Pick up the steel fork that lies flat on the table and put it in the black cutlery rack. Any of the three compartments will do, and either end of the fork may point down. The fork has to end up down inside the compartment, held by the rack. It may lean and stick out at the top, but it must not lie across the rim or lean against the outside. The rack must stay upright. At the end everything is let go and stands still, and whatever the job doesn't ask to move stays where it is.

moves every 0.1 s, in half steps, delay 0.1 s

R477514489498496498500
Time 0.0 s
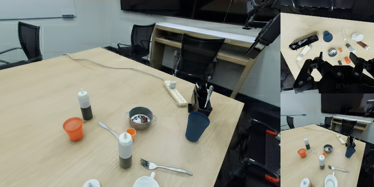C534 R582534350472596502442485420087e704456290

R455530476499492496500
R426548464497488494500
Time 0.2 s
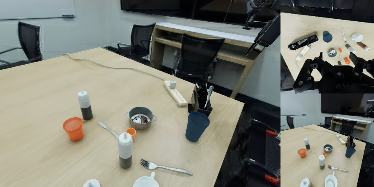C534 R580535348473596501444485419087e702454291

R416554461497486494500
R411562458495484491500
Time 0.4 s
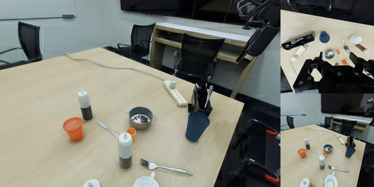C534 R574539346475597499446486417087e697451295

R407568456495484491500
R405574458495484491500
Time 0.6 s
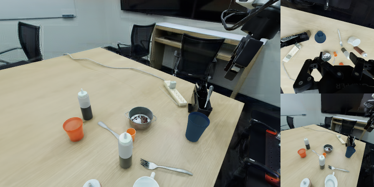C534 R564548340479598496452486413087e683445302

R407574458495484491500
R413578459495482491500
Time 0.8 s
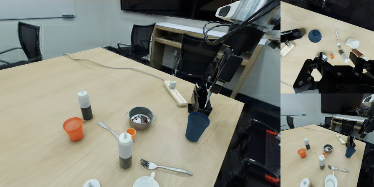C534 R554556335483598493457486411087e669442308

R412580461495482491500
R416586463495484491500
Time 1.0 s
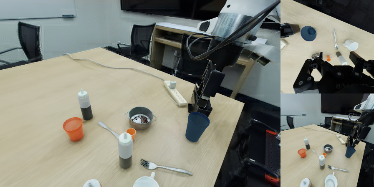C534 R546564331487599490462486408087e655442313

R418588463495484491500
R426592464495484491500
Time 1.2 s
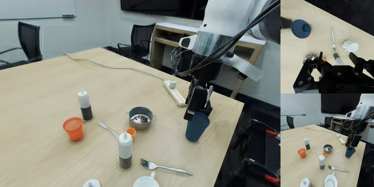C534 R538573327491599488467485407087e642445317

R432594467495484491500
R443592473497484492500
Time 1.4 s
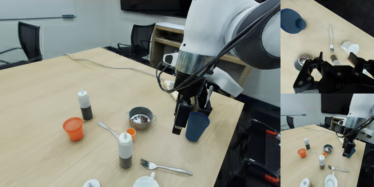C534 R531583323495599485472485405087e629449321

R452588478497486494500
R472576484497488494500
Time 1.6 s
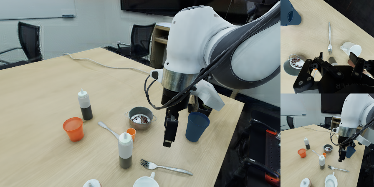C534 R526593320499599484477484404087e619455323

R481568490497490496500
R491554495499492496500
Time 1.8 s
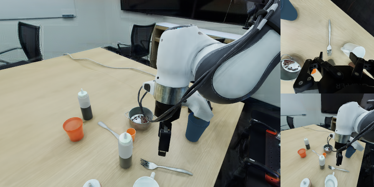C534 R523601319502598483481483403087e612460325

R497546496498492498500
R500524498
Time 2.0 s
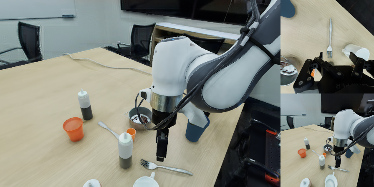C534 R523606318503598482483483403087e609463326

R498506500
R496496499
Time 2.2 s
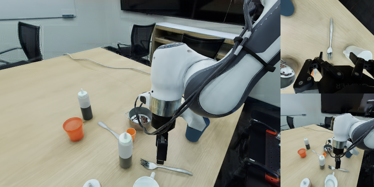C534 R523609318504598482485483403087e607465326

R498496500
hold
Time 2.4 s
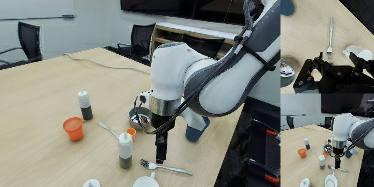C534 R523609318504598482485483403087e607465326

hold
R506522499499500494471
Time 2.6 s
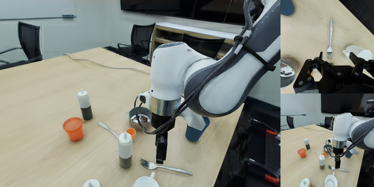C534 R523609318504598482485483403087e607465326

R510544497497500490471
R510568497498500486460
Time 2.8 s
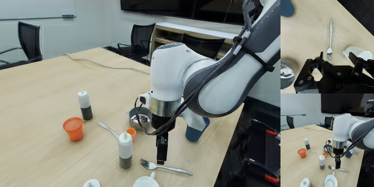C534 R524611317507598481485482403079e606467327

R508576499498500484460
R506564499500500486466
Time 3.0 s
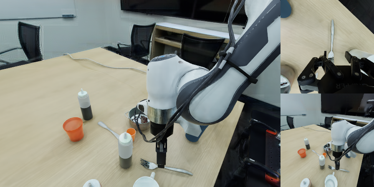C534 R526618317512597480484482403059e602471328

R500552500499500490476
R502536500501500496486
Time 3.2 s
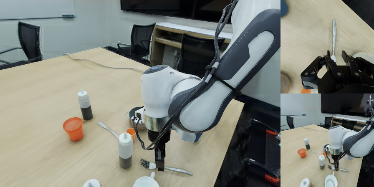C534 R526625317517596479483482403039e598476328

R500526500
R500514502
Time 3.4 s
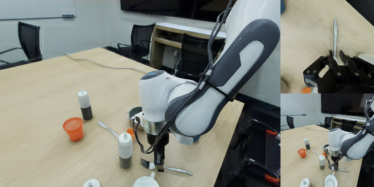C534 R527628317518596479482482403029e596479329

R500506502
hold
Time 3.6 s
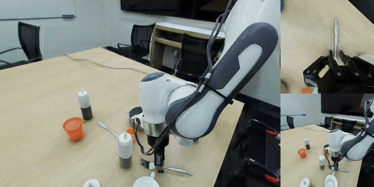C534 R527629317518596479482482403029e596480329

hold
hold
R498502500500500500470
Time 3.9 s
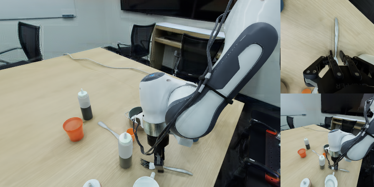C534 R527629317518596479482482403029e596480329

R498500500500500500470
R500500500500500500473
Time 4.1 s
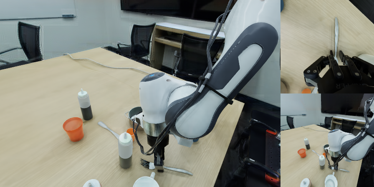C534 R527629317518596479482482403021e596480329

R500500500500500500483
R500500500500500500488
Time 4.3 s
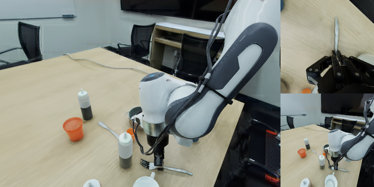C534 R526629317518596479482482403011e596480329

R500500500500500500488
R502476500500500500488
R502452502
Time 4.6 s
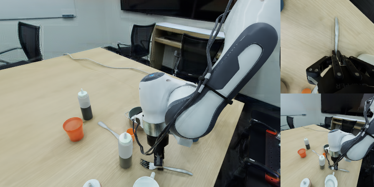C534 R526629317518596479483482403011e596479329

R509420507
R515408512
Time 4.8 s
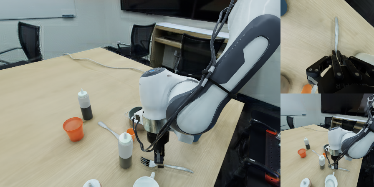C534 R526623317518596480483483403011e599476328

R525402527
R532396536
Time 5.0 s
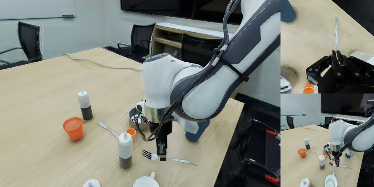C534 R528614319518596480483483403011e604469328

R539404545493488511490
R539416543485476520490
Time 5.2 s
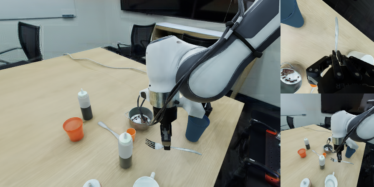C534 R530603324517596480485482403011e610463328

R545436546480472528490
R542440550480470528490
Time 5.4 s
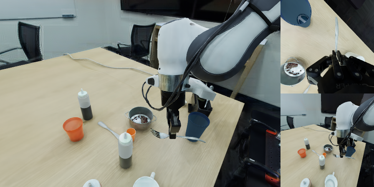C534 R534595329511596476496476403011e618457329

R544442550480470530490
R544444550480470530490
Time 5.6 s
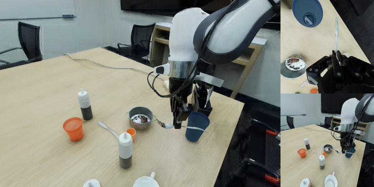C534 R539589334504595470509470405011e626453330

R548450554480470530490
R547452558480470530490
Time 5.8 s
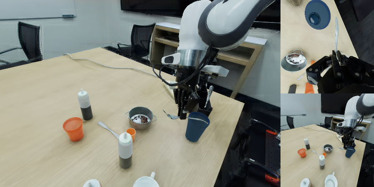C534 R543584340498593464523465409011e632450330

R549456559480470528490
R549460561480470528490
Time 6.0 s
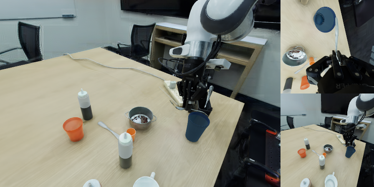C534 R548579346493590457537462415011e636448330

R550464563480468530490
R549466563478468529490
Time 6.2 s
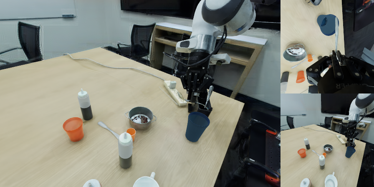C534 R553576353489586450550461423011e639447332

R550470565478470527490
R548474567480470528490
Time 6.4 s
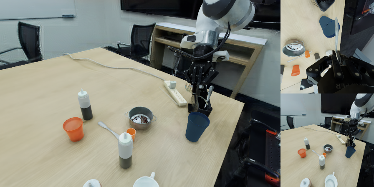C534 R559572360486581442563462432011e641448335

R548478567480470530490
R552478567480468530490
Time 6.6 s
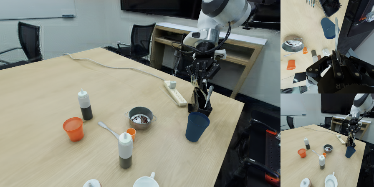C534 R564570367485575435574465442011e641449340

R551482571480468528490
R551486571480468528490
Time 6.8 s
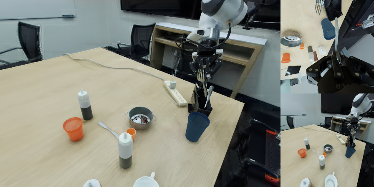C534 R569568374484568429583470453011e641452346

R551488571480468528490
R551492571480468528490
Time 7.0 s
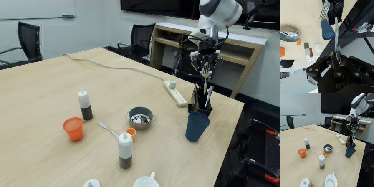C534 R575567381486562423591477465011e640456354

R546496566483472524490
R541500558485474520490
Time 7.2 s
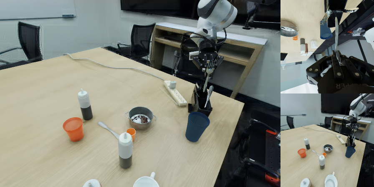C534 R580566388489555417596484477011e639461361

R533504544490480517490
R525504538490484515490
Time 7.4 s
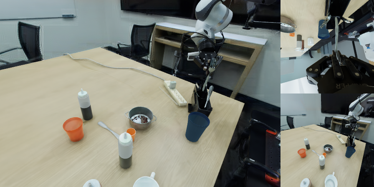C534 R584567393492551414598490485011e639467368

R514502520493490509490
R505498509
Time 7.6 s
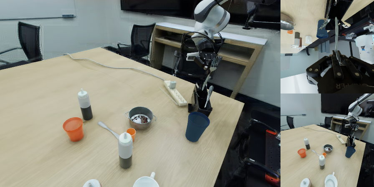C534 R586568397494548412599494490011e639470371

R498496500
R500494498
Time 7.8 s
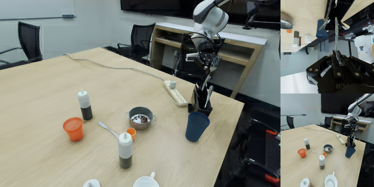C534 R587568397495547412600495491011e639472372

R502496498
hold
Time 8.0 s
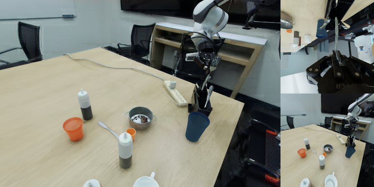C534 R587568397495547412600495492011e639472372

hold
hold
hold
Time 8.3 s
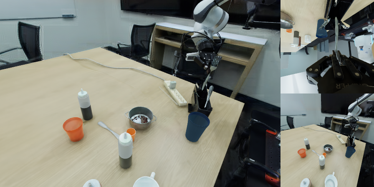C534 R587568397495547412600495492011e639472372

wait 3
R500522502
R500546502500502500490
R501572506
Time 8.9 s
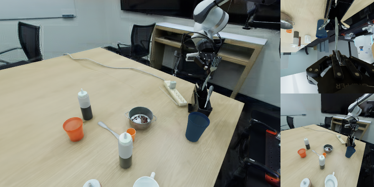C534 R587570397495547412599495491011e639472373

R503580508
R504580515
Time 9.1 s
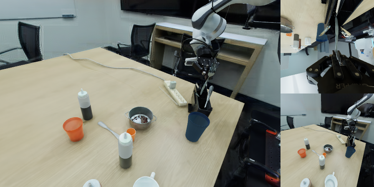C534 R586577397495548412599494492011e637475374

R510584519e517554544
R514578520496506501490e526556548
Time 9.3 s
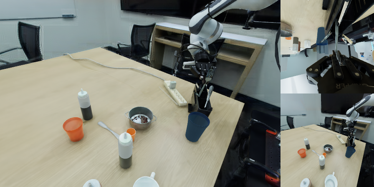C534 R586583397497549413600494493011e636478376

R500500500500500500490
R500500500500500500490
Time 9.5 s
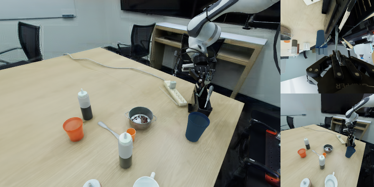C534 R585587397500551414600492495011e635479376

R506474499
R502476502
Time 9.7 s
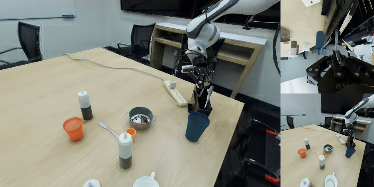C534 R586587397500551414600492495011e635479377

R502482500
R499496496
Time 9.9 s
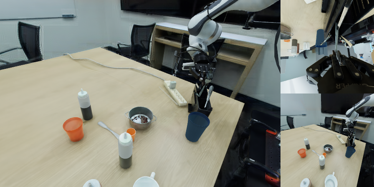C534 R586584397499551414600492494011e636478376

R496498498
hold
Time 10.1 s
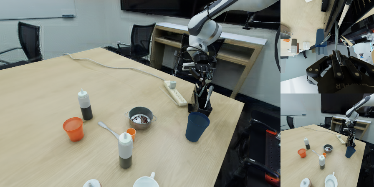C534 R586584397499550414600492494011e636478376

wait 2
R504510502498504502490
R508520503493506505490
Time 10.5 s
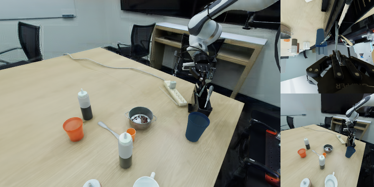C534 R586584397499550413600492494011e636478376

R509530505493506505490
R511536507493508505490
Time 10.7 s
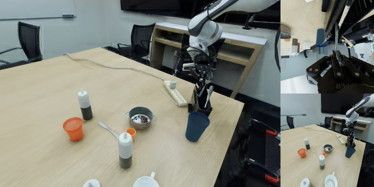C534 R586584396498550413600493494011e636478376

R500500500500500500490
R500500500500500500490
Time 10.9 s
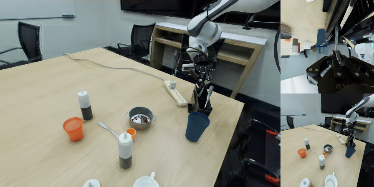C534 R585586396498550413600493493011e635478376

R496480498
R500484500
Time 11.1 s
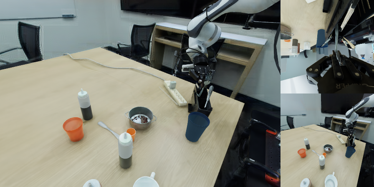C534 R585585396498550413600493493011e635478376

R500492500
hold
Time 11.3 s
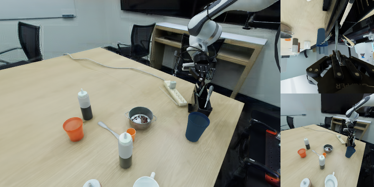C534 R585584396497550413600493493011e635478375

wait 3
R500500500498496498490
R500500500498492498490
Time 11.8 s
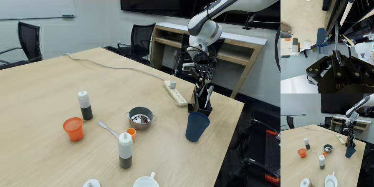C534 R585584396498549413600493493011e635478375

R502502502499488496490
R502500502497484494490
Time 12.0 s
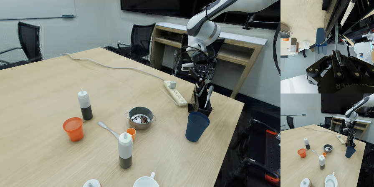C534 R585584396501549413600492497011e634479376

R504498502497482492490e498530518
R501500504497480492490e497536522
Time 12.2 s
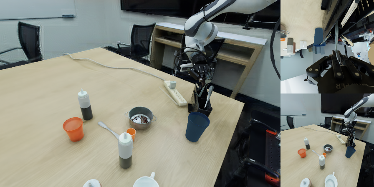C534 R585584396507548412599490503011e633481377

R503498506495482493490
R505498507495480493490
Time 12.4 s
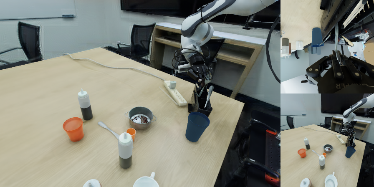C534 R586584396514547413599487509011e632485379

R501500504497480492490
R502500502497480492490
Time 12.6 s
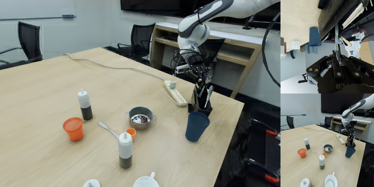C534 R586584396521544413597485516011e630488380

R503496504495482491490e488538513
R505498509495482493490e492540515
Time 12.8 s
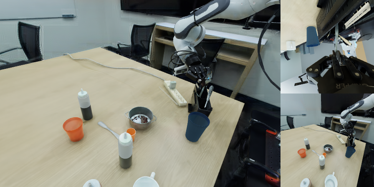C534 R586584396529543414596482523011e628492380

R501500506497486496490
R501498504499488496490
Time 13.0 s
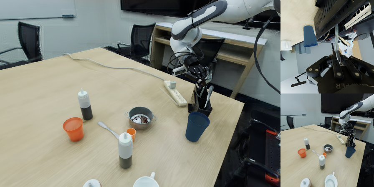C534 R586584397535541415594481529011e627495381

R502498502501492496490
hold
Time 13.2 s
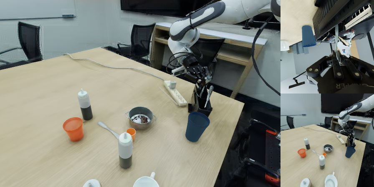C534 R586584397538540417592479533011e626497381

hold
R504498502
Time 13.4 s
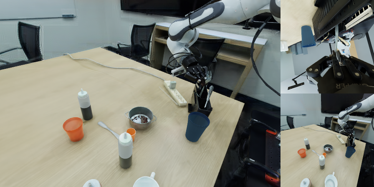C534 R586584397539540417592479533011e625498381

hold
hold
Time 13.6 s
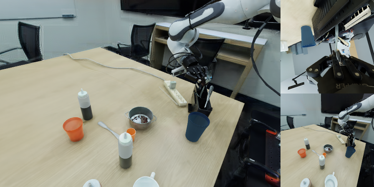C534 R587584397539540417592479533011e625498381

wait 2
R501512504
R501526508500498500490
R501538508
R501540508
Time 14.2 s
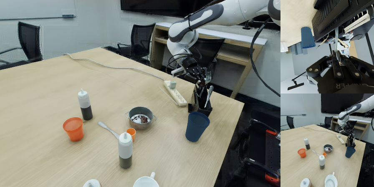C534 R587586398539540417592479534011e625499382

R503536508e508532513
R501534508e512534516
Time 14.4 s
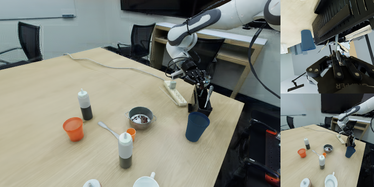C534 R587591399540539417591479534011e625504383

R501532504
R501528504
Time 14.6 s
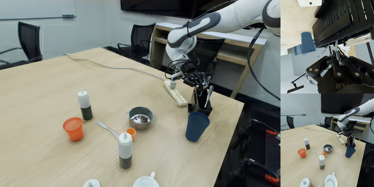C534 R587594399540539417592479534011e626506384

R498514502
R498504502
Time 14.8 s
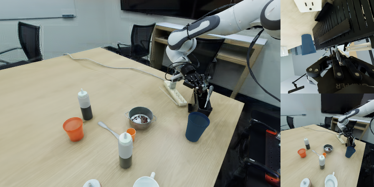C534 R588597399540539417592479534011e626508385

hold
hold
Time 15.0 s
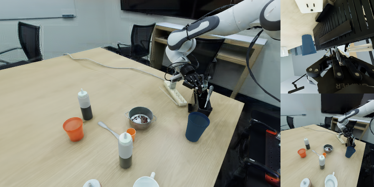C534 R587597400540540417592479534011e626509385

hold
hold
R502500500500500500520
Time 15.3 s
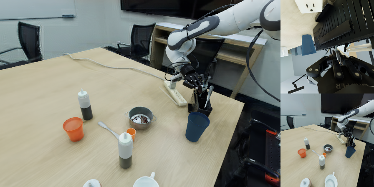C534 R587597400540540417592479534011e626509385

R500500500500500500520
R500498500500500500520
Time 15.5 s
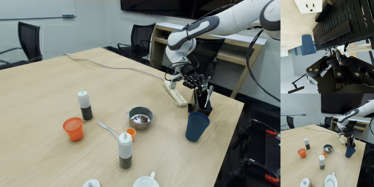C534 R587597400540540417592479534016e626509385

R500498500500500500511
R495488509502496500500
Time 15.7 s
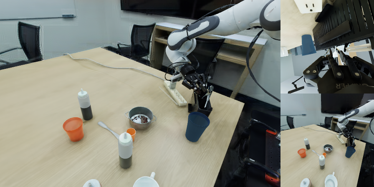C534 R587597400540540417592479534031e626509385

R490478517506494499500e500506500
R479456524513488496500e491496493
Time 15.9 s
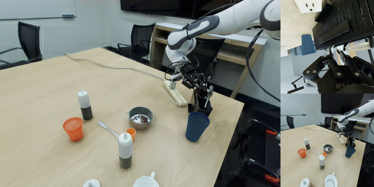C534 R587595401541541418591478535032e625509384

R473444525517488494500
R473438519519486494540
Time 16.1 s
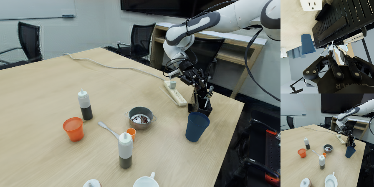C534 R585591403545544422589475538032e624508384

R474436513519484496540
R483448506515488496540
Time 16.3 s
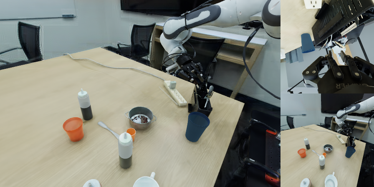C534 R582584405550548428587471541039e622505381

R487460504511492495540
R496484501504496497534
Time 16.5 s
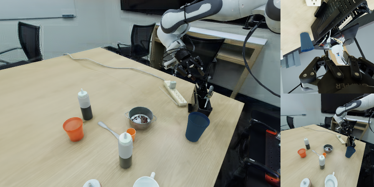C534 R580578406554551433584468543058e620502379

R498496502502498498524
R500502500500500500515
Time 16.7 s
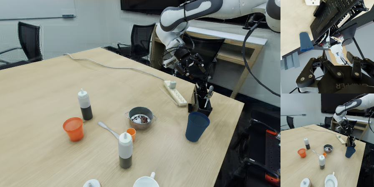C534 R580577406555552434584466543077e619501379

R502502502500500500506
hold
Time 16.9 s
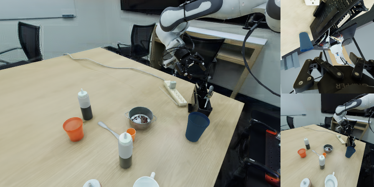C534 R580577406555552434583466543087e619501379

hold
hold
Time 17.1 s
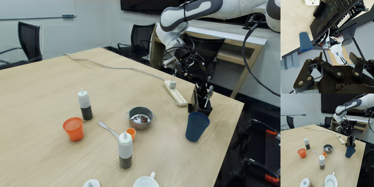C534 R580577406555552434583466543087e619501379

hold
hold
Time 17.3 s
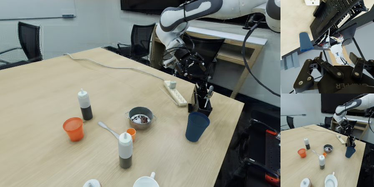C534 R580577406555552434583466544087e619501379

hold
hold
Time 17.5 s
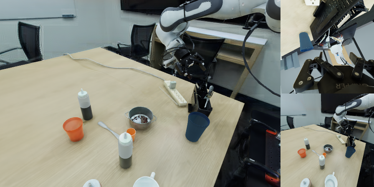C534 R580577406555552434583466544087e619501379

hold
hold
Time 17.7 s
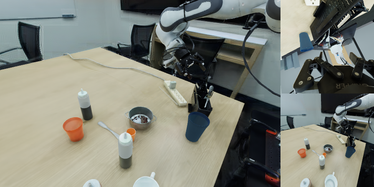C534 R580577406555552434583466543087e619501379

hold
hold
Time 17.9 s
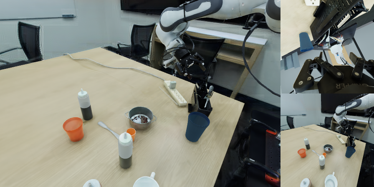C534 R580577406555552434583466543087e619501379

hold
hold
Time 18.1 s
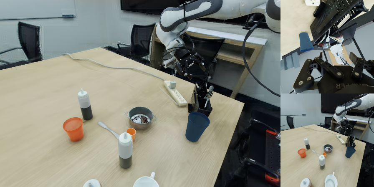C534 R580577406555552434583466543087e619501379

done
